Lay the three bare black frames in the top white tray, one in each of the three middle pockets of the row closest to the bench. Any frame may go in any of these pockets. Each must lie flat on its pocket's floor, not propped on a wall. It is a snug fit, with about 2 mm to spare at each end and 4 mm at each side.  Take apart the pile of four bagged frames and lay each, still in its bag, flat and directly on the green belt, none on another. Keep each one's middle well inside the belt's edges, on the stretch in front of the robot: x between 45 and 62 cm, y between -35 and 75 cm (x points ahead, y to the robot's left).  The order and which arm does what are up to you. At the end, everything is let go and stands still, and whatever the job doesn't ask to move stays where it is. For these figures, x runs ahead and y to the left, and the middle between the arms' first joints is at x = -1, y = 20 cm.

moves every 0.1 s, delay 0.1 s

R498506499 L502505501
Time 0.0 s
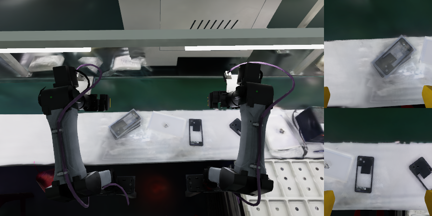C560 R568651347497588547600501503093 L433649342502587549600498500093

R496512498 L504511503
R491528494 L508525507500503501500
R486537491501501500500 L514533512502505501500
R482549488501502500500 L519544516503515503500
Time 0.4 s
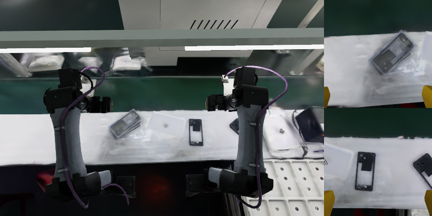C560 R566660346496590543600503504093 L435656343504590544600497497093

R482555490501504500500 L521549521505523504500
R482561492500506500500 L522553525506531505500
R482563494500507500500 L526553529506536505500
R483560497501508500500 L528552531506538504500
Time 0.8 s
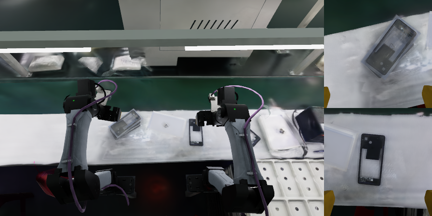C560 R558682338495594535600504504093 L440677345509593537598499478093

R484558498501509500500 L529555531505539503500
R487553501502509500500 L526554526504537502500
R488550502502508500500 L525550524505536502500
R491547505503507500500 L522545520505531501500
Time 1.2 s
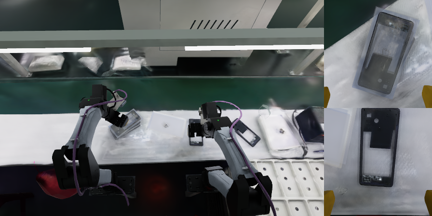C560 R552704333496596528600504501093 L445696351517594529585501447093

R493546506502506500500 L519543517505526500500
R496535508503506500500 L514532512505518499500
R499524509505504499500 L511523509505512498500
R500510511506503499500 L510510507505508497500
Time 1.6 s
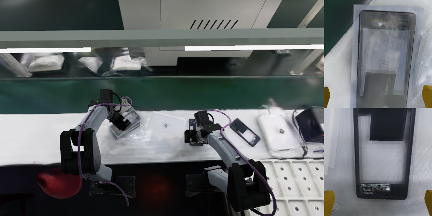C560 R550719331497597526600504497093 L448710354521595525571503430093

R501504508505502499500 L510504506504506497500
R501501506503502499500 L509502504502505497500
R502501502 L509502501500504497500
R502502499 L509503499499504496500
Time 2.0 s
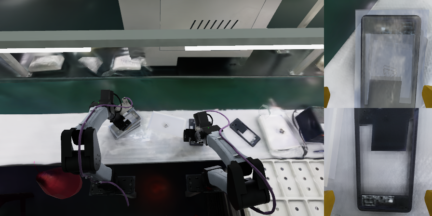C560 R549720334497595531600505496093 L448712356521594528569506428093

R502502498 L509503499499504496500
R502502498 L507502499500503497500
R502501499 L505500500
L503500500
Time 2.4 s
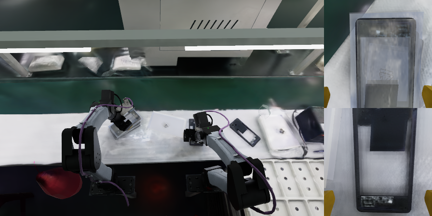C560 R550720334498595531600504495093 L450712356523594527568504427093

hold
hold
hold
hold
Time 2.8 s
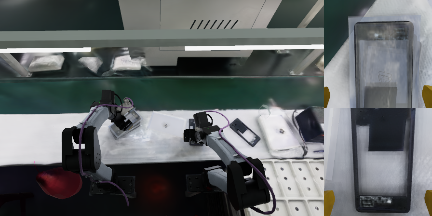C560 R550720334498595531600503494093 L451712357525593527567504426093

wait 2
R501505499497500500500 L500505498498500500500
R502508498495500499500 L501509496
R501508499495500499500 L501509496
R500505499497499499500 L501510496497500500500
R500503500498499500500 L500508499497500500500
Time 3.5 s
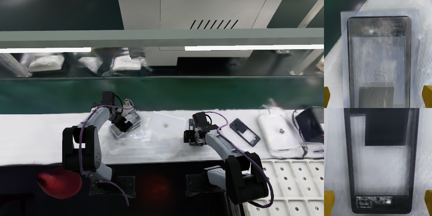C560 R550723332500597525600502494093 L451714355525594525567502426093

R501504500497500500500 L500509499496500500500
R501503500 L499507500
R500504500497500500500 L500505500498500500500
R500503500498499500500 L500505500498500500500
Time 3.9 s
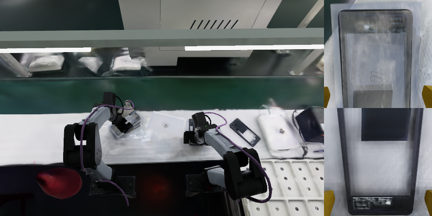C560 R551725331501598522600501494093 L451717354525594521567499426093

R500503500498499500500 L499505500498500500500
L499504500
R500499502 L500502501
R500499502
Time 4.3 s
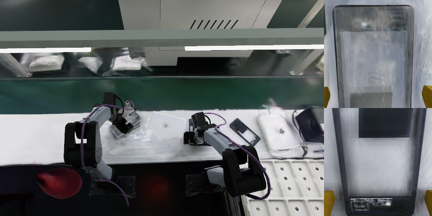C560 R551727330501598519600500494093 L451719354525595520567498426093

R500499502
R500499502
R500499502
R500499502
R499499502
R499498502 L500498501
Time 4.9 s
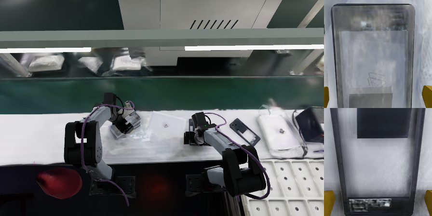C560 R551727330501598519600500494093 L451719354525595519567497426093

R498498502 L499498501
R499498502 L500498501
R499498502 L500498501
R498498502 L500498501
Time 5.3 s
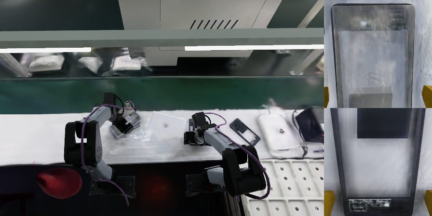C560 R551727330501598519600500495093 L451719354525595519567497426093

R499499501 L499498501
L499498501
hold
hold
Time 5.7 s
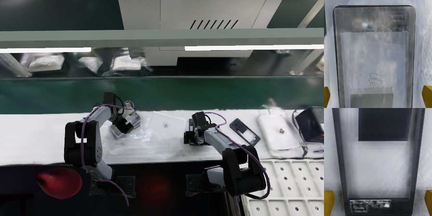C560 R551726331501598520600500495093 L451719354525595520567498425093

hold
hold
R500500500500501500462 L500500499499499500463
R500500500500501500462 L500500500499499500463
R500500500500501500480 L500500500500499500480
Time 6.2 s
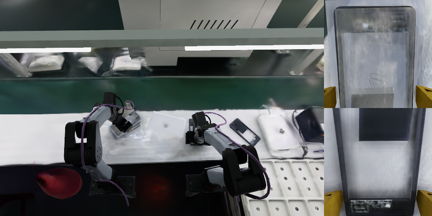C560 R551726331501598520600500495075 L451719355525595520566498425075

R500500500500501500482 L500500500500499500483
R500500500500501500482 L500501499499499500483
R500500500499500500482 L500501499499499500483
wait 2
R500493499 L500494499
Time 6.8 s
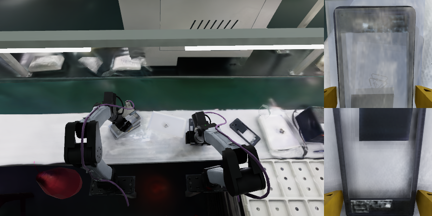C560 R551726331501598520600500495074 L451719355525595520566498425074

R500487498 L500487499
R503473497 L496476502
R507461493 L492467505
R523459482 L477470517500492500490
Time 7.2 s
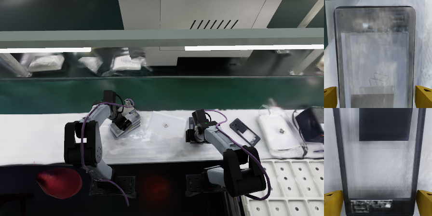C560 R551722333501598521600500494074 L451715356525595520566498425074

R538464470497499499490 L464478526500486500490
R554479454494497498490 L450494535499478500490
R560488447492493498490 L444509539497472499490
R561493446492489499490 L442517542497469499490
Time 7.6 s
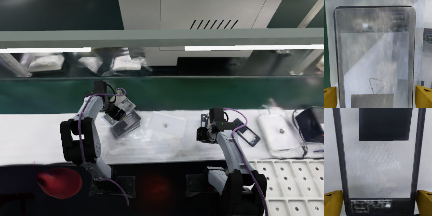C560 R566710328503597523599500485074 L440708367522594527576501435074

R558496446492485500490 L440515546499466500490
R555496450493482500490 L437512551501465502490
R555493456496480500490 L435510555503464503490
R555493459497479501490 L432510557503464504490
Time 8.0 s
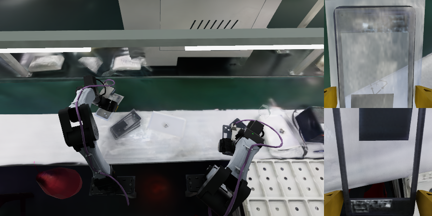C560 R590708311506599516598497480074 L424713380516594529592496462074

R555494459498480501490 L431511556503463504490
R552494456498480501490 L434511551502469504490
R548495452499482500490 L439512542501476503490
R542496447499483501490 L453511526498484502490
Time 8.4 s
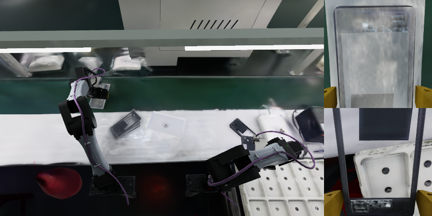C560 R613706296505599512599497486074 L405716400505592538600498492074

R537497443499485501490 L465511512496490502490
R540501450499485502490 L480510499495494502490
R544504458499486502490 L488509494495496502490
R551509474500488502490 L491509492495496502490
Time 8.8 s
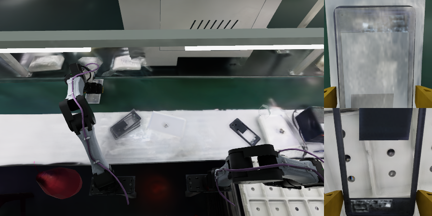C560 R631705277506599510599494491074 L397717406502592539600498500074

R555512485500490502490 L490508494496496502490
R558514493500492503490 L489507496497497503490
R559515497501494503490 L489507496497497503490
R557516499501496504490 L490507496497497502490
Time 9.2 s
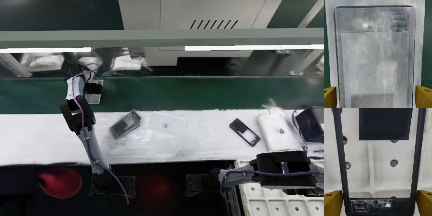C560 R653708271507599509600493498074 L397717406502593538600498500074

R553517501501497505490 L492505496498498502490
R547516503501497506490 L495502498
R542517505501497507490 L498500499
R525515506501498508490
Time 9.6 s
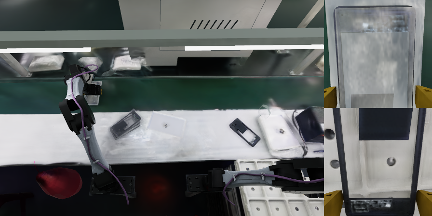C560 R677712269511599509599489499074 L395719404499594535600500503074

R510514507502498509490
R492511508502498511490
R487509508502498510490
R485509508501499509490
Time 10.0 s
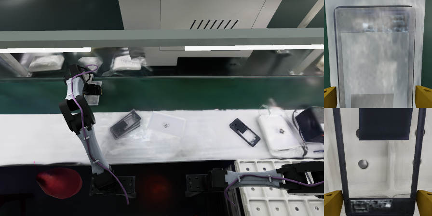C560 R686714269510599509599490500074 L394719404499594535600500503074

R486510508501499508490
R488510508501499507490
R489510507501498507490 L501498502
R490509506501499506490 L501497502
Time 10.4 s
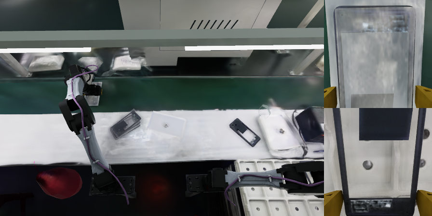C560 R685714269508599509600492500074 L395719404499594534600500503074

R493507504501499504490 L500497503
R496503501 L500497503
L500497502
L500497502
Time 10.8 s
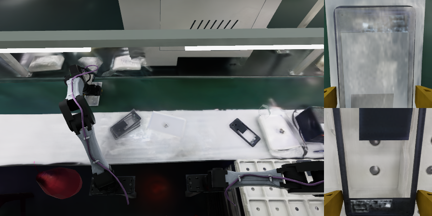C560 R683716271503599510600496501074 L395719404499594534600500503074

L500497502
L500497502
L500497502
R501498500 L500497502
R502497500 L500497502
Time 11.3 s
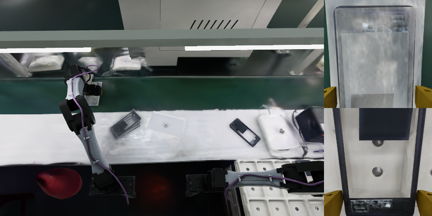C560 R682717271502599510600498501074 L395719404499594535600500503074

R502497500 L500498501
R502497500 L500498501
R502497500 L500498501
R502497500 L500498501
R502497500 L500498500
R502497500 L499498500
R502497500
R502497500
R502497500
R502500499 L500503500499500500490
R502504498 L500508499
R502504499 L500508499
R502504499 L500511498498500499490
R503503499 L501515497497500499490
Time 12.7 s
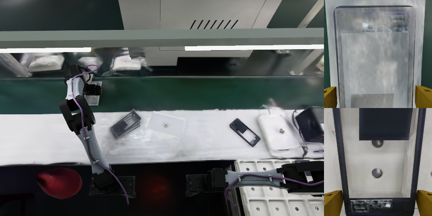C560 R682718271502599510600498501074 L394719404499594535600500503074

R503503499 L501516496496500498490
R503502499 L502519496496500498490
R503502499 L502521495495500498490
R503502499 L502522495495500498490
R503502499 L502524495495500498490
R503502499 L502526494494500498490
R503502499 L502526494494500498490
R503502499 L502526494494500498490
R502503499 L502524494495500498490
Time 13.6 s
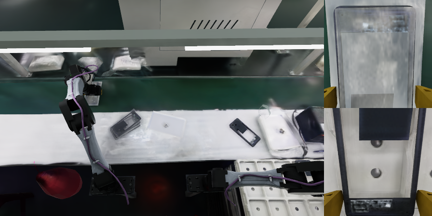C560 R682717271503599510600497502074 L394720404499594535600500503074

R501504500 L502523495495500498490
R500504500 L502520495496500498490
R499504500 L501513496497500499490
R499504500 L501504498
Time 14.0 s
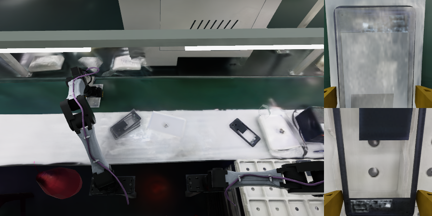C560 R683717271504599510600496502074 L395725403500595532600499503074

R499504500
R499504500
R499502500
hold
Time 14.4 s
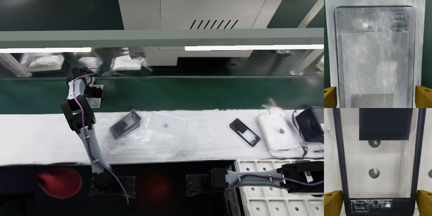C560 R683718271503599510600496502074 L395726403500595531600499503074

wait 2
R499502499
R498504498500500501490
R498507499500500502490
R497509499
R496511499500500503490
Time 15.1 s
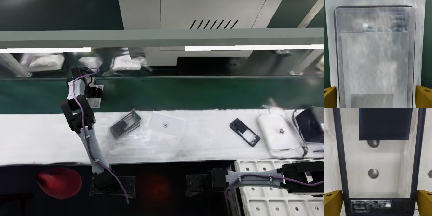C560 R683719271503599510600497502074 L395726403500595531600499503074

R496510499500500503490
R496509499500500503490
R496509499500500503490
R496507500
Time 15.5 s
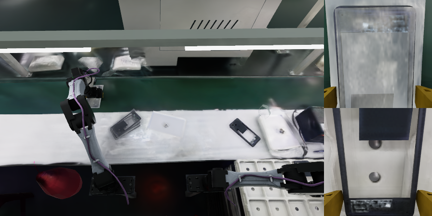C560 R683721271502599510600498502074 L395726403500595531600499503074

R497504501
R497502502
R497502503
R497502504
R497502505
R497502504
R497502503
R497502503
R497502503
R496502503
R497502503
R497502503
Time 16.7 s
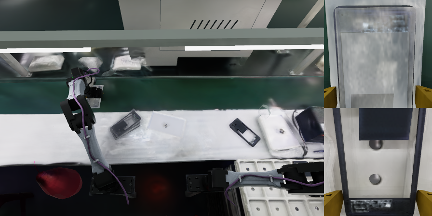C560 R682722271501599511600499502074 L395726403500595531600499503074

R498500502
R498500501
hold
hold
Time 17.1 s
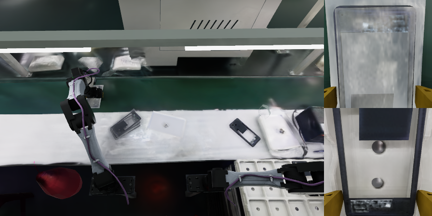C560 R682723272500599511600500502074 L395726403500595531600499503074

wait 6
R500498499
R500498499
R501498499
R501498499
R501498499
R501498499
R501498500
R501498500
R501498500500500500514 L499499500500500500520
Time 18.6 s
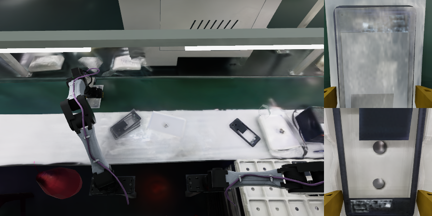C560 R681723272499599511600501502074 L395726403500595531600499503074

R501498499500500500509 L499499501500500500520
R501498500500500500507 L500499501500500500516
R501498499 L500499502
L499499502
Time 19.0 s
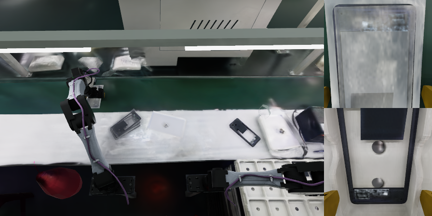C560 R682723272500599511600500502083 L395726403501595531600498503092

L499498502
R497502500 L499498502
R497503500 L499498502
R498503500 L499498502
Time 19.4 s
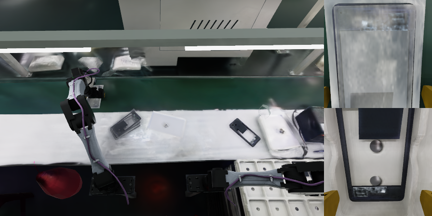C560 R682722272500599511600499502083 L395726403501595530600498503092

R499498500500500500500 L499494503502500501500
R501494500500500499500 L499490504
R503483499500500496500 L498480505505500502500
R505473499499500493500 L497470506506500502500
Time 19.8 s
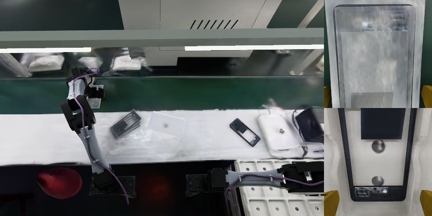C560 R682722272500599511600500502083 L395726403501595531600499503092

R493465500500499493510 L504465500506501502500
R482457501500499494510 L511464493504502501500
R459460502500495494505 L527475477502509501500
R445468503501491493500 L540490463500515501500
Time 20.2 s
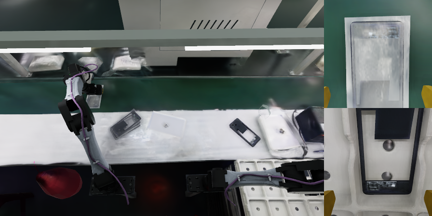C560 R677716272499599511600500502092 L395715402498593536600501503092

R432480503502486494500 L554502456500523501500
R435486501503482492500 L560504462504529501500
R438491506504480491500 L561503466507533501500
R438493513505479491500 L560501467508534500500
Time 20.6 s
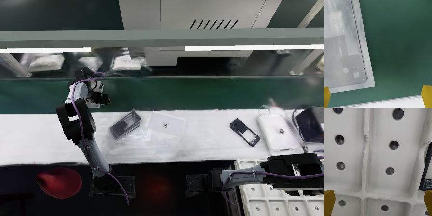C560 R651711272495599511599504512092 L411714385505596529599500484092

R449497531505479491500 L561500467508535500500
R460500546505480492500 L562501465508535499500
R480505564505479492500 L563503463507535498500
R491508576506480494500 L563505461506535498500
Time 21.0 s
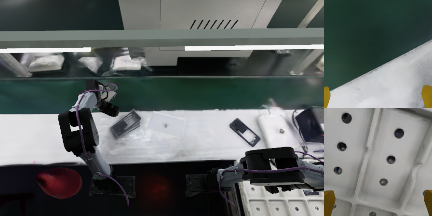C560 R632710278494599513596502528092 L427714373512595528590502457092

R501510580507483495500 L557505464506529498500
R503511581507486496500 L552505467505524497500
R504515581507488498500 L539505477504515497500
R506516582507489499500 L529505486504509497500
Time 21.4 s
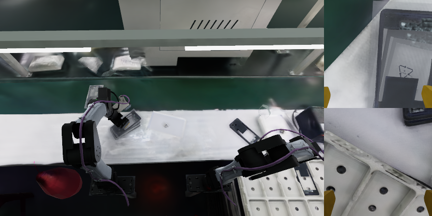C560 R627713305492599514584499554092 L445714359520595525572503431092

R510512577507492498500 L518505494503505497500
R510509571507496497500 L511506498502503497500
R508506553506500498500 L507505501502501497500
R506505539505502498500 L506505500502501497500
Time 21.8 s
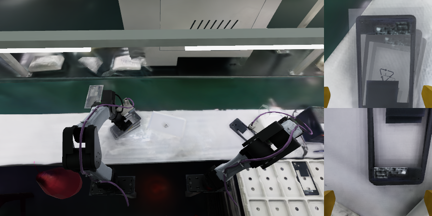C560 R627718328490598514577498564092 L450714356521594526569504428092

R506503523505503499500 L506506500502501497500
R505501514504503499500 L506506499501501497500
R505501510504502499500 L506504500501501497500
R504501510504501499500 L506502501501501497500
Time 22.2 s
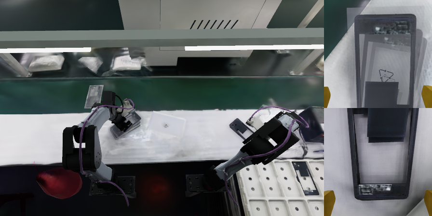C560 R628719333491598515578498563092 L450715356521594526569504428092

R504501509504500499500 L505501501
R504501509504500499500 L503501500
R504501508504500499500
R502500507503500499500
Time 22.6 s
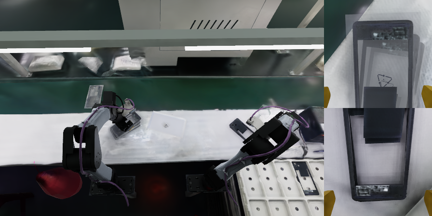C560 R628719334491598517578497562092 L451715357524593528568504427092

R501500505 L499502499
R500500502 L499502499
L499502499
L499502499
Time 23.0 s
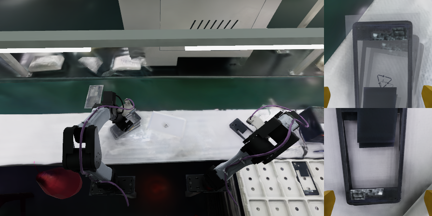C560 R629719336492598519578494562092 L451715357524593528568504427092

L499502499
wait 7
R500505498499500502500 L500505498498499500500
R501509497498501503500 L500509496497499500500
R501508497498501503500 L500509497497499500500
R500508498498500503500 L500510497496500500500
R501505498 L500509499497500500500
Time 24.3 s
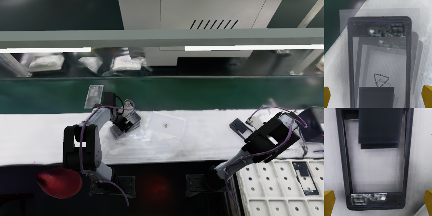C560 R628721336489598517578498562092 L451716355524594525569502427092

R500506498499500502500 L500509499497500500500
R500504498 L500506500
R500506498499500502500 L500507500498500500500
R500507497498500502500 L500508499497500500500
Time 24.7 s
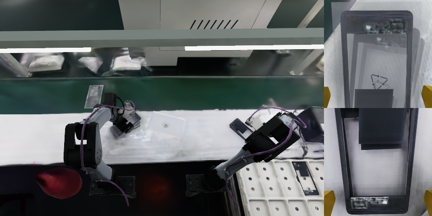C560 R628723336488598516578499562092 L451719355524594523569500427092

R500507497 L500508499
R500504498 L500505500
R501501498 L500502501
R501501498
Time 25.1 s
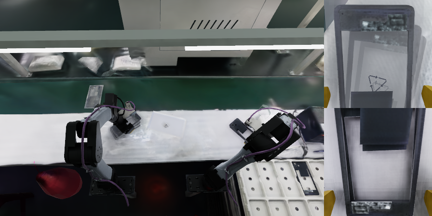C560 R627725335486598515578501562092 L451721354525595520569498427092

R501500499
R501500499
R501501498
R501500498
R501501499
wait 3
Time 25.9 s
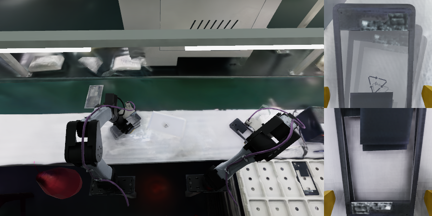C560 R627725335486598515578502562092 L451721354525595520569497427092

hold
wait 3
R501499499500500501463 L500499501500500500464
R500500499500500501463 L500499501500500500464
R500500499500500501481 L500499501500500500480
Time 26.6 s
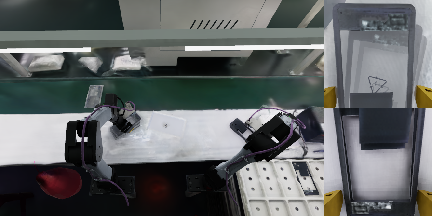C560 R628725335486598515578501562074 L451721354525595520569497427075

R497500499500500501482 L500499501500500500483
R497500499500500501482 L500499501500500500483
R497500499500500501482 L500499501500500500483
R497500499
R497500499
R497494499 L500493500
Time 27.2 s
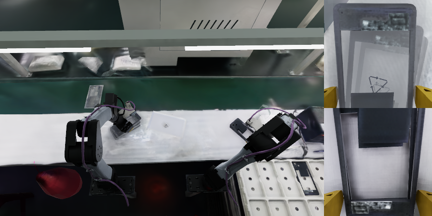C560 R628725335487598515579501562074 L451721355525595520569498427074

R497487499 L500487499
R498472496 L498477502
R500458493500502499490 L496469502499499500490
R502452475500509497490 L488472515499491500490
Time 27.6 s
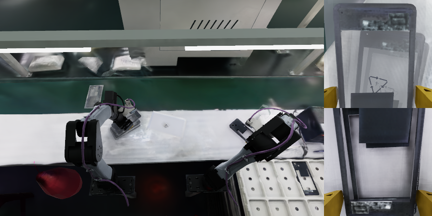C560 R627723334484598513579505562074 L451717358525594522569499427074

R502451456499515495490 L481478526499483500490
R501461434498523494490 L470492540499473500490
R497476420495527495490 L462507547497465500490
R494487415494529496490 L458517551496461500490
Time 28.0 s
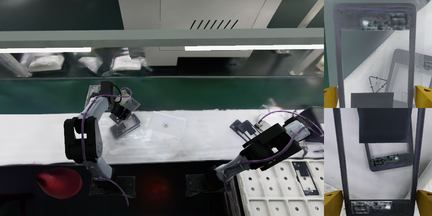C560 R630711320491598517588500548074 L447710369523593529579500439074

R496490416494529495490 L457516556498458501490
R501490418494529493490 L455510563502457502490
R504490419494528492490 L454508566504456503490
R517496429494520493490 L455507562504463503490
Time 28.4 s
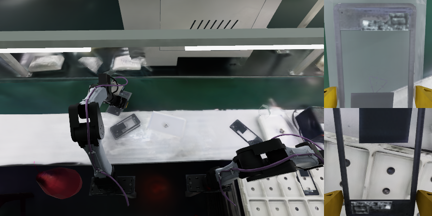C560 R630708292498599514599500516074 L437716386513594532596496472074

R529501438495512494490 L457508556503470503490
R549508458496503495490 L464507538501480503490
R567514471497498495490 L471507522499487503490
R572516483497496494490 L481507503496493504490
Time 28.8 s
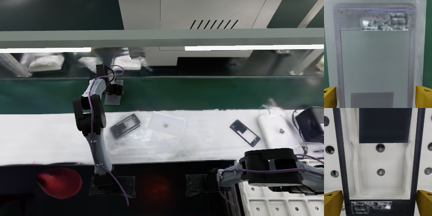C560 R638710273500599511600500498074 L428717406504592540600496498074

R569515489498496494490 L487506496495495504490
R552509492498497494490 L489506493495497504490
R539505495498498495490 L490506494496497504490
R521501497498498496490 L490506494496497504490
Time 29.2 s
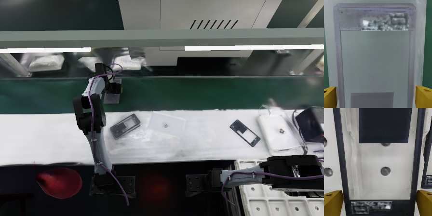C560 R657716271502599511600498500074 L426717407503592539600496500074

R513499498498498497490 L490507494496497504490
R508499499498498497490 L491506495497498503490
R507499499498498497490 L493503497498498502490
R507499499498498497490 L495501498
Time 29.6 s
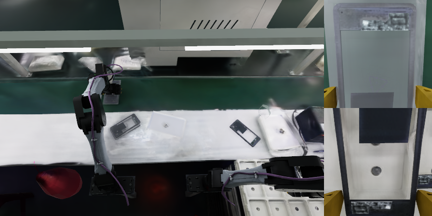C560 R659717270503599511600497500074 L425719406501593536600499502074

R507499499498499497490 L497500499
R507499499498499497490
R507499498
R506498499
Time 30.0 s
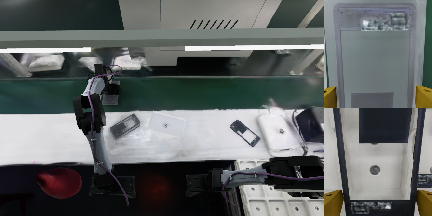C560 R660717270504599510600496501074 L423719405499593536600500503074

R504499500
R502500500
hold
hold
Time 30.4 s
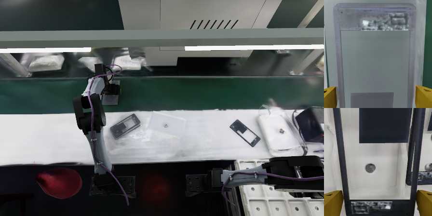C560 R661716270506599509600494501074 L423719405499593536600500503074

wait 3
R499503501 L500504499
R498506500500500502490 L500508499498500500490
R497510500501500503490 L500512498
R496513500501500504490 L501516497497500500490
R496513500501500504490 L501516497497500500490
R496511500501500504490 L500516497497500500490
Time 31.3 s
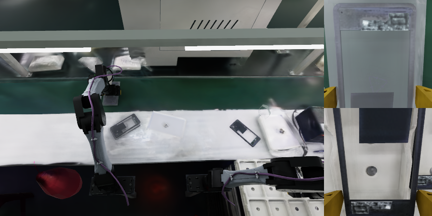C560 R661719270503600509600497501074 L423721405500594534600499503074

R497509500501500503490 L500514497497500500490
R497508501 L500513498
R498505502 L500509498
R498503503 L500506499
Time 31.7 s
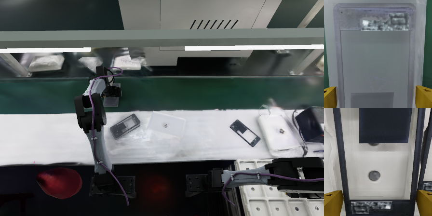C560 R660722270500600510600499501074 L423724404500595532600499503074

R497503505500500502490 L500504499
R497503507 L500504499
R496503507 L500504499
R496502507 L500504499
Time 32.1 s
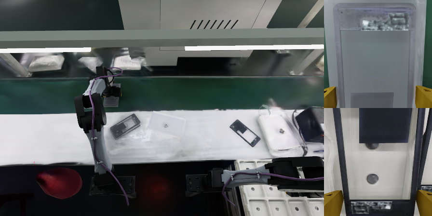C560 R660722271501600510600499503074 L423725404500595532600499503074

R496501504 L500504499
R496501502501502502490 L500504499
R496501501501503502490 L500504499
R496501501501503502490 L500503500
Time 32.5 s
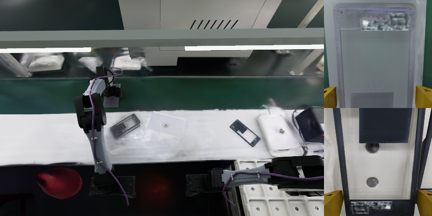C560 R660722272500600509600499504074 L424725404500595531600499503074

R496501502501503502490 L500502501
R496501502501503502490 L500501502
R496501502501502502490 L500500502
R496501502 L500499502
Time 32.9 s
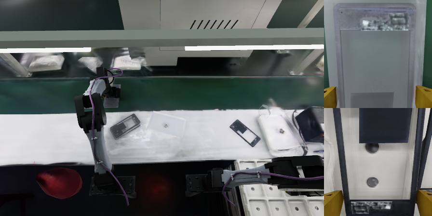C560 R660722272500600509600499503074 L424726403500595531600499503074

R496501501
R496501501
R496501501
R497501501
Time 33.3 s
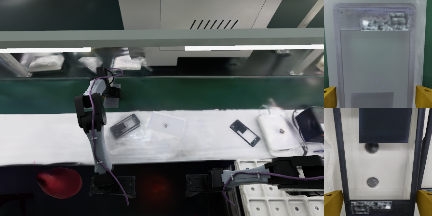C560 R660722272500600509600500502074 L423726404500595531600499503074

R497501501
R498501501
hold
hold
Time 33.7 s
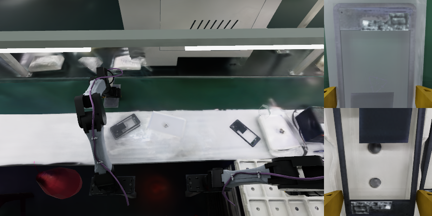C560 R660722272499600509600501502074 L423726404500595531600499503074

hold
R500500501500500500514 L500499501500500500520
R500500501500500500509 L500499501500500500520
R500500501500500500507 L500499501500500500516
hold
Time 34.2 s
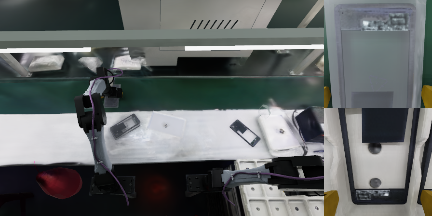C560 R660722272499600510600501502084 L423726404500595531600499503092

hold
hold
hold
hold
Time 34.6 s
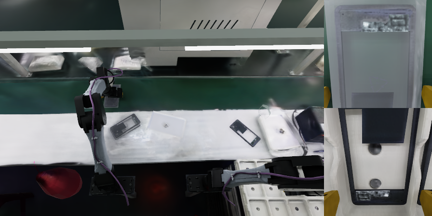C560 R660722272499600510600501502083 L423726404500595531600499503092

hold
R501496499500500499500 L500496500
R502491499500500497500 L500492500501500500500
R504481499499500494500 L500482501503500500500
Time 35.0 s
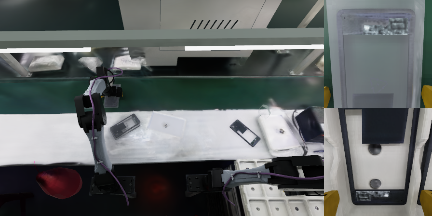C560 R660722272499600510600501502083 L423725405499595532600499503092

R506470499499500491500 L500474501504500500500
R497462499499499492510 L504467493504502500500
R488455500499499492510 L508460485504504500500
R465460502500494494506 L518461466504514501500
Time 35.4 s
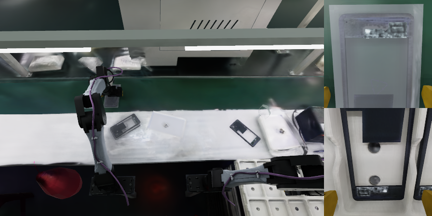C560 R659719272502600510600498502090 L423724405499595533600500503092

R447470504501489496500 L526466451504524501500
R438481512502483497500 L531475444505534501500
R442486520503480497500 L537481448507541500500
R457492535503478496500 L541485451509545500500
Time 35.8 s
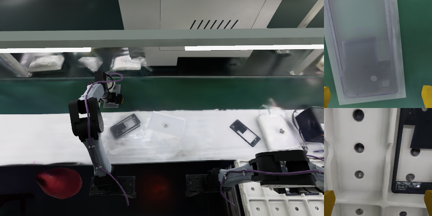C560 R641713275499599511600500510092 L427719388503596529599501487092

R470496550503476495500 L543486451509547499500
R487500563504476495500 L544486450509548499500
R500503567504477494500 L543486450509548498500
R511504568505479493500 L542488450509544498500
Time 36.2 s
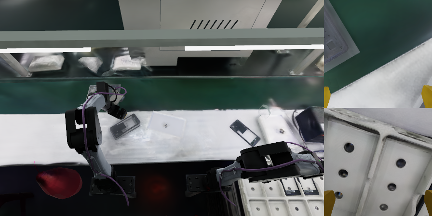C560 R628714289493599513595503531092 L436720372512596526589501454092

R513508569505481494500 L540490450508539497500
R516509570506483495500 L534491461507529497500
R520507572506484494500 L527491472507519496500
R521504567506488494500 L519491485506512496500
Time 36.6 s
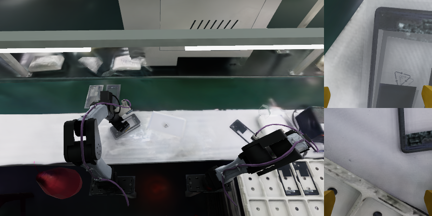C560 R626719314488598514582502556092 L445719356521595522566503425092

R520503561506492494500 L514491491505508495500
R517500544505497495500 L512491496505506495500
R515498532504500495500 L512491496504506495500
R514496519504501495500 L512491496504505495500
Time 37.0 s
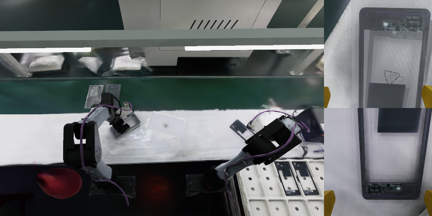C560 R628722331487598515576500565092 L447719355521595522563504422092

R514495512504501495500 L512491495504505495500
R513494508504501495500 L510492496503505496500
R513494507504501495500 L507495497502503497500
R513494507503501495500 L504499499
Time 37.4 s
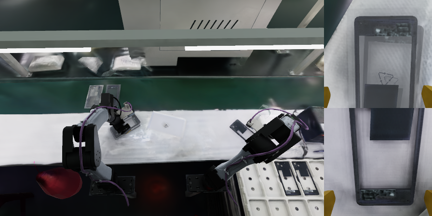C560 R628722333487598515576500565092 L449717354525594524560504420092

R513494507503501495500 L502501498
R512495506503501496500
R508497504502500497500
R504499502
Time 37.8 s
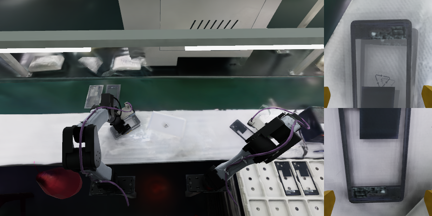C560 R630721334490598517576497565092 L450717354527593524559504420092

hold
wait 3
R499505499499500501500 L499504500499500501500
R497508499499500503500 L498509499497499500500
R497508499 L498509499497499500500
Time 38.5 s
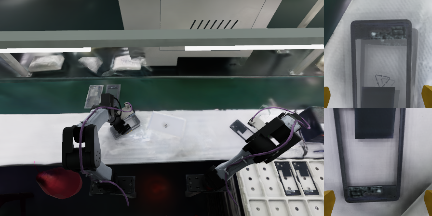C560 R631721335491598518576495565092 L450717354527593524559504420092

R497509499499500503500 L498512497496499500500
R497509498498500503500 L498515496494499500500
R496511498498500503500 L498517495493499500500
R495514497497500504500 L498519494492499500500
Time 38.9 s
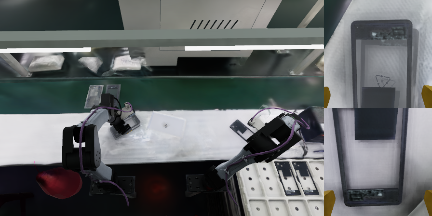C560 R631722335489598518576497565092 L450717354527593524559504420092

R494516496497500505500 L498519494492499500500
R494517495496500505500 L498517495493499500500
R493516495496500505500 L498515496494499500500
R492515494496500505500 L498512496495499500500
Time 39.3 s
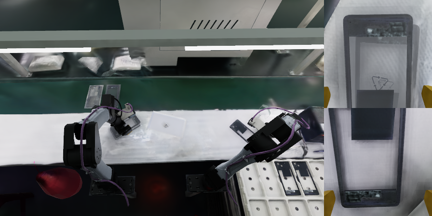C560 R631723336489598518576497565092 L450720353527594521559500420092

R492515494496500504500 L498511497496499500500
R492515493496500504500 L498510497496499500500
R492515493496500504500 L498510497496499500500
R492515493496500504500 L498509497496500500500
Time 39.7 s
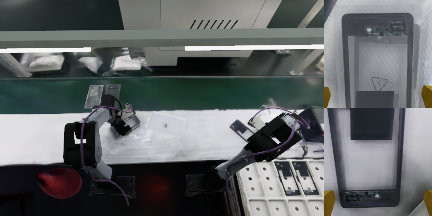C560 R632723336489598518576497565092 L450721353527594520559500420092

R492515493496500504500 L499506498
R492515493496500504500 L499502499
R492515493496500504500
R492515493496500504500
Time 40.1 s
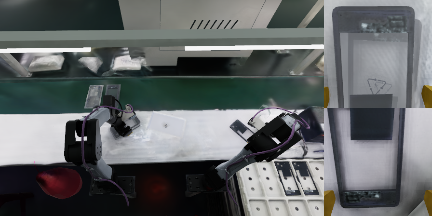C560 R632723336489598518576497565092 L450723352527595517559497420092

R492515493496500504500
R494510494497500503500
R495505496498500502500
R499496498500500499500
R502486501503500496500
R504482502503500495500 L500499502
R505478503504500494500
R505479503503500494500
R504480503503500494500
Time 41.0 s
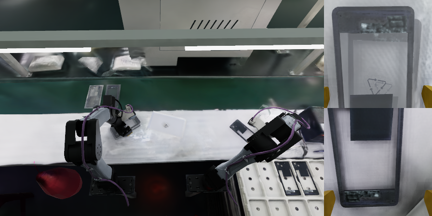C560 R632722336489598518576496565092 L450723352527595517559497419092

R504482502503500495500
R503484501502500495500
R503485501502500496500
R503485501502500496500
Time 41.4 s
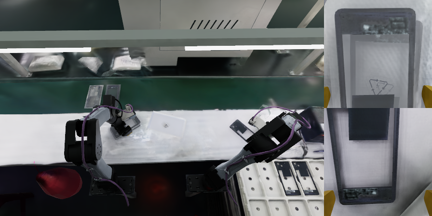C560 R632721336491598519576494565092 L450723353527595517559498419092

R502487501502500496500
R501492500
R500498499
R499502499
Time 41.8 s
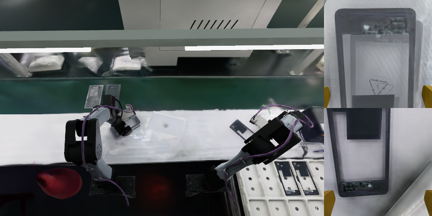C560 R633716337495597522576490564092 L450723353527595517559498419092

R499503498
R499503498
R499503498
R499503499
R499503499
R499503499
R499503499
R499503499
R499503499
R499503499
R499503498
R499503499
R499502499
hold
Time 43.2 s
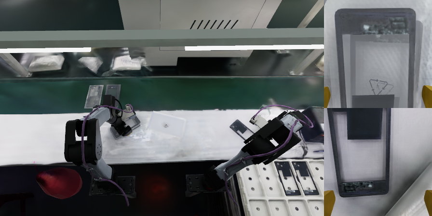C560 R633717337495597522576490564092 L450723353527595517559498419092

hold
R498505498499500501500 L500500499500499500464
R496509496498500503500 L500500499500499500464
R495512495497500503500 L500500499500499500480
R494514495496500504500 L500500499500499500483
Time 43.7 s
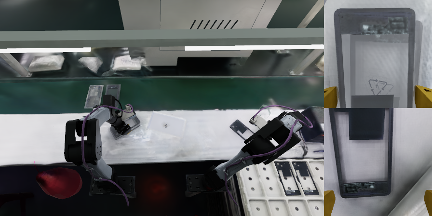C560 R632717336494597521576491564092 L450723353527595517559498419074

R495513496496500504500 L500493499500500500483
R496510496497500503500 L500486499500500501483
R497506497 L500475504500498500490
R498505498 L500464511501497500490
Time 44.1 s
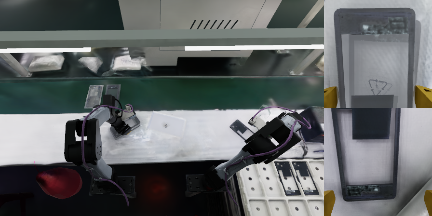C560 R632719336492598520576493565092 L450722352527595516559497419074

R498504498 L500466529502486500490
R498504498 L501473541502476500490
R498504498 L502488550501466500490
R498503498 L502503554499460500490
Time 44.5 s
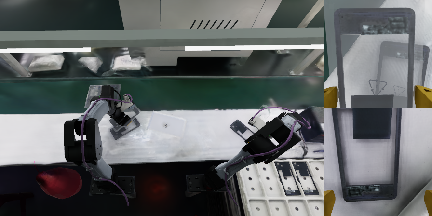C560 R632720335492598519576494565092 L450712363526594524568499427074

R498502499 L500512558498456500490
L497509566502453500490
L496504573506452501490
L496501574507452502490
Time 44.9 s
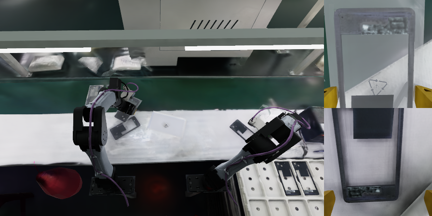C560 R631721335491598519576494565092 L452716375519595524588495453074

L496502572507458502490
L496503569506464502490
L494504551504475502490
L494504533502483503490
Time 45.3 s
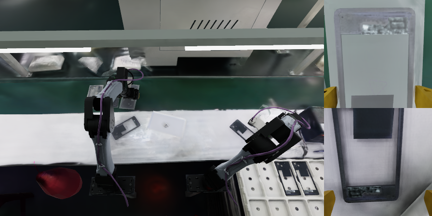C560 R631721335491598518576495565092 L453718401507593535600496492074

L494504513500490503490
L495503505499494503490
L496502502500496503490
L496502503500496504490
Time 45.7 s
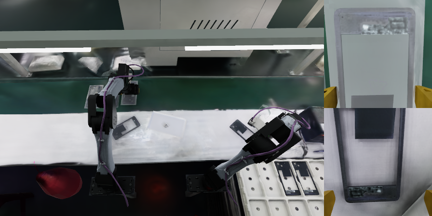C560 R631721335491598518576495565092 L452718406504593536600495500074

L496502503500497504490
L497502503501497504490
L498502503501498503490
L499502502
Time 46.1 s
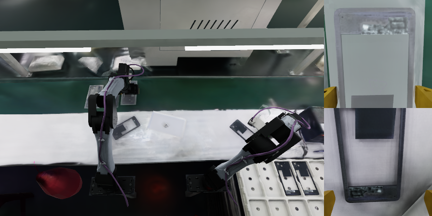C560 R631721335491598518576495565092 L452718406502593536600497502074

L499502502
L499501502
L500500502
L500499502
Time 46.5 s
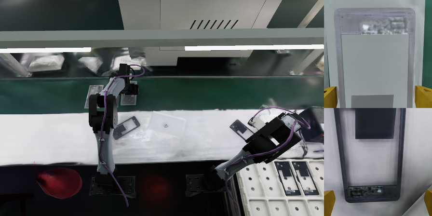C560 R631721335491598518576495565092 L451719406500594535600499503074

L500499502
L501499502
L501499502
L501499502
L501499502
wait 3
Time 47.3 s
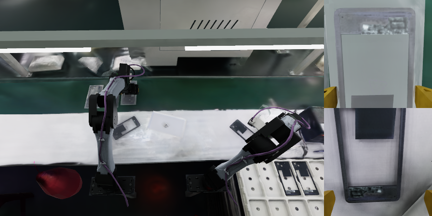C560 R631721335491598518576495565092 L451719406500593536600499503074

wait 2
R499504499500500501500 L500504499499500500490
R498509499499500502500 L499509498
R497512498498500503500 L499512498497500500490
R497513498498500503500 L499515497496500500490
R497510499 L499516495496500500490
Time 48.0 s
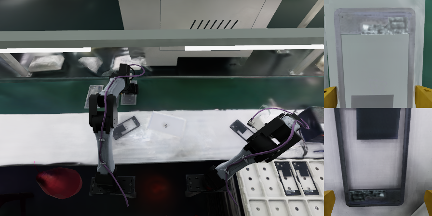C560 R630723335489598517576498565092 L451720406500593536600499503074

R498509498499500502500 L499512496497500500490
R498510498499500503500 L499509496497500500490
R499510498 L499509496
R500507499 L499511496497500500490
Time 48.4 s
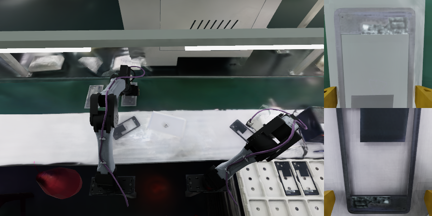C560 R629725334486598515576501565092 L451723406500594534600499503074

R502504500 L499511496497500500490
R503502500 L499509496
R503501500 L499506497
R503501500 L499505497
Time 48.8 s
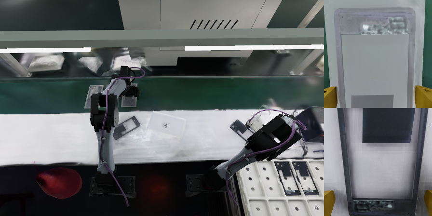C560 R629726334485598514576503565092 L451725406500595533600499503074

R503501500 L499505497
R502501501 L499505497
R502501501 L499505497
R502501501 L499504497
R502501501 L499503498
R502501501 L500502498
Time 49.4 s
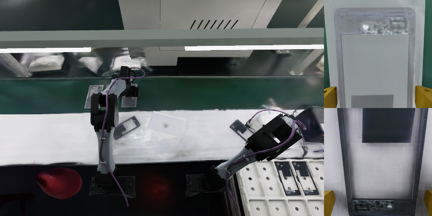C560 R629726334485598514576503565092 L451725405500595532600499503074

R502501501 L500502498
L499501498
hold
hold
hold
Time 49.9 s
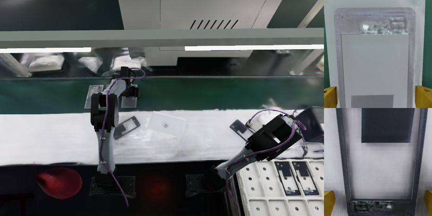C560 R629727334485598514576502565092 L451726405500595532600499503074

hold
R501500500500500500463 L501499500500500500520
R500500500500500500463 L501500500500500500520
R498499499499500500481 L500500500500500500516
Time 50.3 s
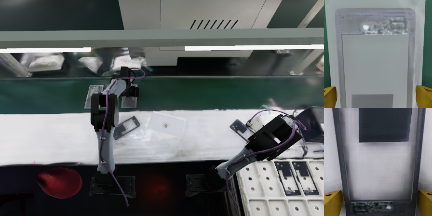C560 R629727334485598515576501565075 L451726405500595532600499503085

R498498499499500500482
R498498499499500500482
R498498499499500500482
R498499499
R498499499
R498492499 L500495501
R498486498 L500490502502500500500
R499472495499502500490 L501480504504500500500
R499457492498503500490 L501470505506500500500
R500449475498512497490 L500463497506502500500
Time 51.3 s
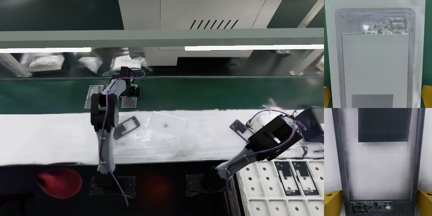C560 R629727334484598515576502565074 L451726405500595532600499503092

R503445459498521494490 L499456488506504500500
R501456437496530493490 L499457470506515500500
R497471424494536495490 L499461459508525501500
R495483420493538496490 L500470452508535501500
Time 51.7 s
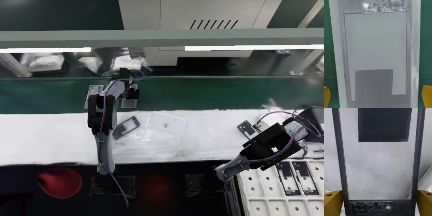C560 R631714325492598517585498552074 L451723399500595530600500501092

R497486421493539494490 L499476455510540500500
R500485422495533493490 L498480459511543500500
R503484422496526492490 L500481458511545500500
R510491428497515493490 L503482458511546500500
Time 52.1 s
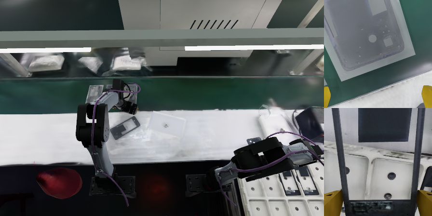C560 R629711298499599512599499516074 L450722378509596526595499469092

R513498434497506495490 L504482456511547499500
R519508451498498496490 L503484456511544499500
R526517464498495497490 L502486455510540499500
R529517479499494496490 L503487466509529499500
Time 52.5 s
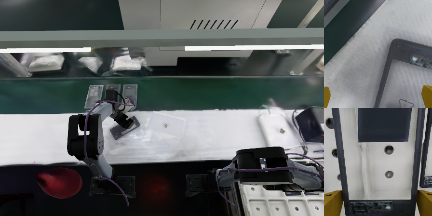C560 R631712274503599510600497497074 L449722359521595521572500431092

R531511487498495494490 L504487476508520498500
R525500492498496493490 L504487489507512498500
R521495494499497493490 L503487496506507498500
R516493495499498495490 L503486502505505497500
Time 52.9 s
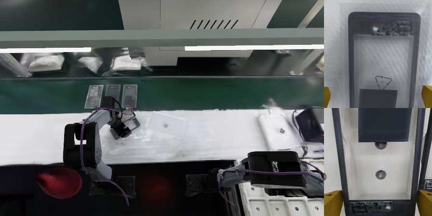C560 R635718271502599510600498500074 L449722351524595520559502419092

R513493495499499496490 L503486503505503497500
R512494496499499496490 L503486503505503497500
R510494496499499496490 L502486503505502497500
R508496496499499497490 L502488502504502498500
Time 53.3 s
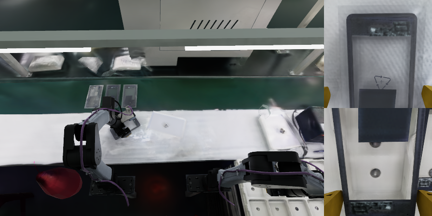C560 R637717271504599510600495502074 L449721351525594521556503417092

R506497497 L502493501
R504498499 L501498499
hold
hold
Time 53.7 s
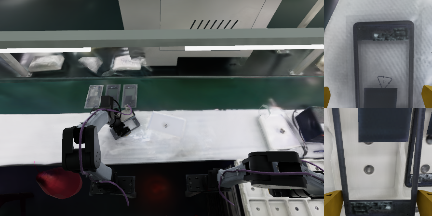C560 R639716270507599510600493502074 L450719352527593524555505417092

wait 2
R499504499500501501490 L499505498498499500500
R499507499500501502490 L498509496496498500500
R498510499501501503490 L498513495495498500500
R497512499501501504490 L498517493493499500500
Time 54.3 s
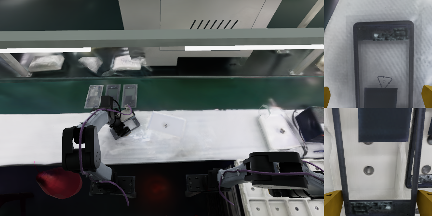C560 R639717270505599510600494502074 L449719352527593524555505417092

R496512500501501504490 L499521492492499500500
R496511500501501504490 L500521491491499500500
R496508500501501503490 L500517492493499500500
R496507501501501503490 L500513494494499500500
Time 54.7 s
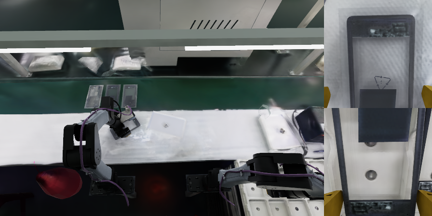C560 R639721270502599510600498502074 L449722351527594520555502417092

R496507501501501503490 L500511495495499500500
R496505502501501503490 L500511495495499500500
R496503502 L500511495495499500500
R497501503 L500510495496499500500
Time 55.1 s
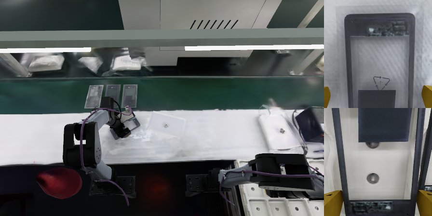C560 R638723270499599511600500502074 L449723351528594519555501417092

R497501504 L500508496496499500500
R497500506 L499504497
R497501506 L499503498
R497501505 L499501498
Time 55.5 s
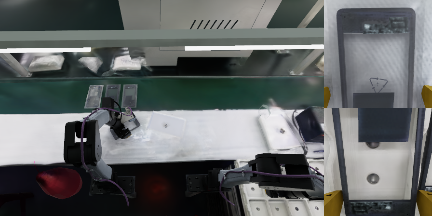C560 R638723270499599511600501502074 L449724350528595517555498417092

R497501505 L499501499
R497501505
R497501505
R497500505
R497501504
R497501503
R496501502
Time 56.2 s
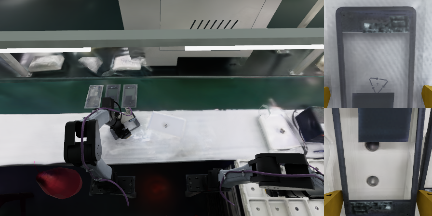C560 R638723271499599511600501502074 L449725350528595516556498417092

R497500502
R497500501
R497501501
R497500501
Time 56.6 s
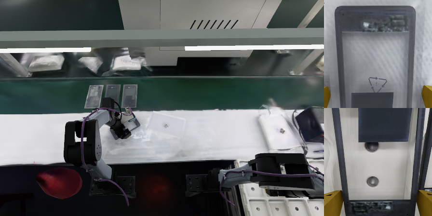C560 R638723271499599511600501501074 L449725349528595516556498417092

R497500501
R497500501
R497500501
R498500501
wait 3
R499499501500500501514 L500500500501500500464
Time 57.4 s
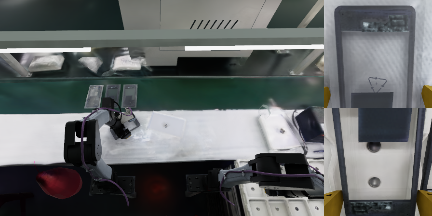C560 R638723271499599511600501501074 L449725349528595516556497417092

R499499501500500501509 L500500500501500500464
R500499500500500500507 L500500500501500500480
L500500500501500500483
L500500500501500500483
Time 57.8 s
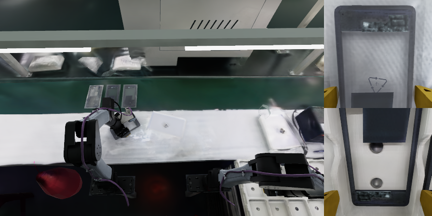C560 R637723271498599511600502501083 L449725349528595516556497417074

L500500500500500500483
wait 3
R503495499500500498500 L500494500
R504490499499500496500 L500487500
R507480499499500492500 L502475504
R510470498498500488500 L504464507501499500490
R514454500500500491510 L514461526502490500490
R516445502502500496510 L523465540502482501490
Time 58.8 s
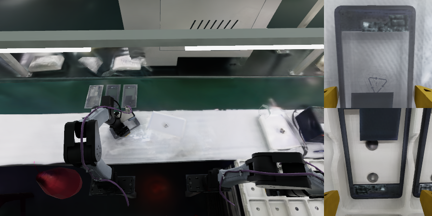C560 R638718271503599510600497501085 L449721351528595515558496418074

R519436503505500501506 L531477551501473501490
R516434505507500505500 L534491555499466500490
R508441507509500510500 L532502557497459500490
R501451508510500515500 L531503563499456501490
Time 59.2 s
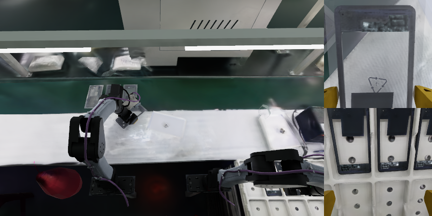C560 R648698271511599512599489501092 L457714363524595522571498430074

R494466508508500514500 L532498570503455501490
R491476507506500512500 L532496571504455501490
R486490505504500510500 L531497568504455501490
R490498503503500508500 L530499564502456502490
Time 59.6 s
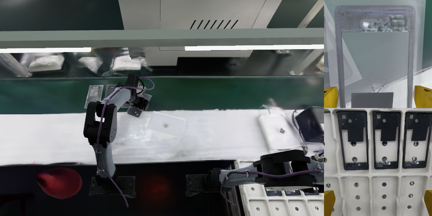C560 R652683273505598518600495501092 L468716382514595527593497463074

R494504501502500506500 L526507552500466502490
R499504501502500504500 L522513543499476503490
R501504500 L512520523498485504490
R502503500 L506523511498492504490
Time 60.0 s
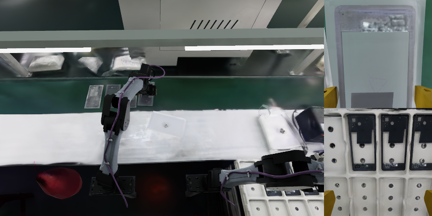C560 R649682274499598520600501501092 L479718404505594533600496498074

R502502499 L503520502499496504490
R502501499 L504515503500498503490
L505509504502499503490
L505507505502500503490
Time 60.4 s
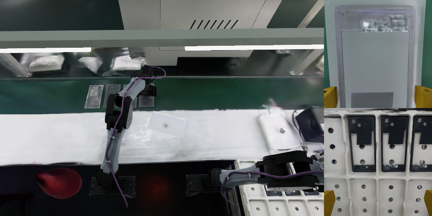C560 R649683274498598521600502501092 L479724405502596529600497504074

L505505505503500503520
L506505505503500503520
L506505505503501503516
L506505505503501503500
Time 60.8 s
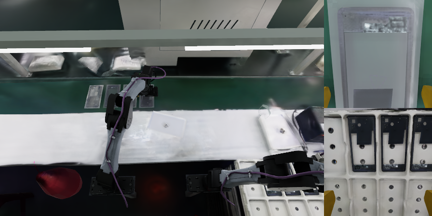C560 R649683274498598521600502500092 L478724405501596529600498504092

L506504505502501502500
L504502505
L501498506
L500495506
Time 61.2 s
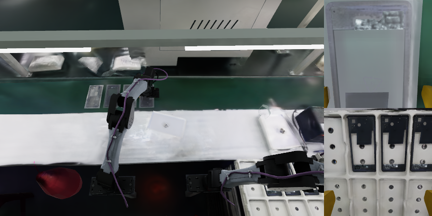C560 R649683274498598521600502500092 L480726404499596529600500503092

L501491506503500499500
L501488505503500499500
L501478506505500498500
L502468506507500497500
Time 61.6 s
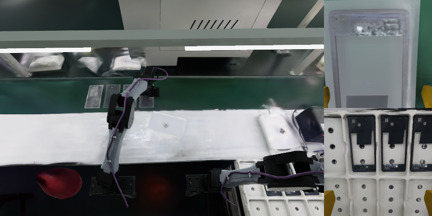C560 R649683274498598521600502500092 L480726406499595531600500503092

L502450508510500496500
L503432509513500495500
L503415509516500494500
L502404508518500493500
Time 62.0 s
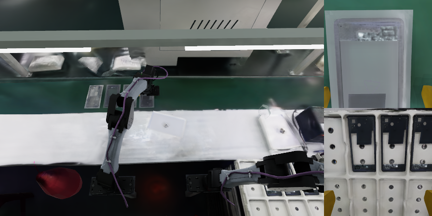C560 R649683274498598521600502500092 L480721407500594535600499503092

L501409505517500494500
L500420502515500494500
L500439500511500496500
L499452498509500497500
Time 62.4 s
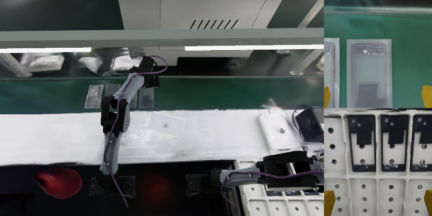C560 R649683274498598521600502500092 L481701409504588547600494503092

L499463497507500497500
L499467497506500498500
L499469497505500498500
L499471497505500498500
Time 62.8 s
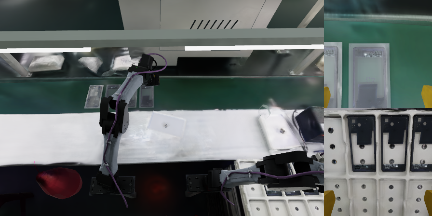C560 R649683274498598521600502501092 L481698410504587549600493503092

L500471497505500498500
L499471497505500498500
L499473497504500498500
L499480497503500498500
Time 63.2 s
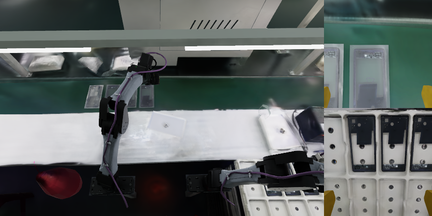C560 R649683274498598521600502501092 L481696410504586551600493503092

L500492497
L500502497
L500508498
L500508498
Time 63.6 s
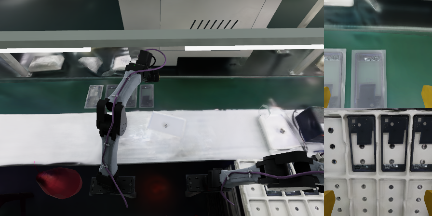C560 R649683274498598521600502501092 L481689410506583555600491503092

L500508498
L500508498
L500508498
L500508498
L500507498
L500506499
L500505499
L500504499
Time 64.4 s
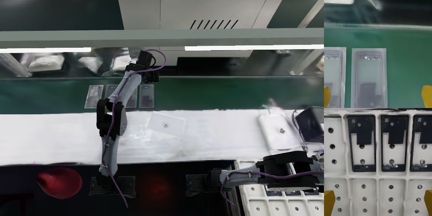C560 R649683274498598521600502501092 L481690409506584554600492503092

L501504500
L501503500
L501502500
L500502501
L500502501
L500502501
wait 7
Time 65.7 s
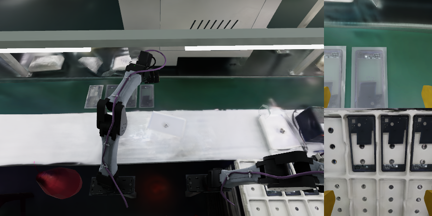C560 R649683274498598521600502501092 L481690409505584554600492503092

hold
hold
hold
hold
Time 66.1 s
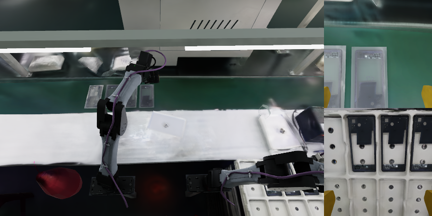C560 R649683274498598521600502501092 L481691409505584553600492503092

done
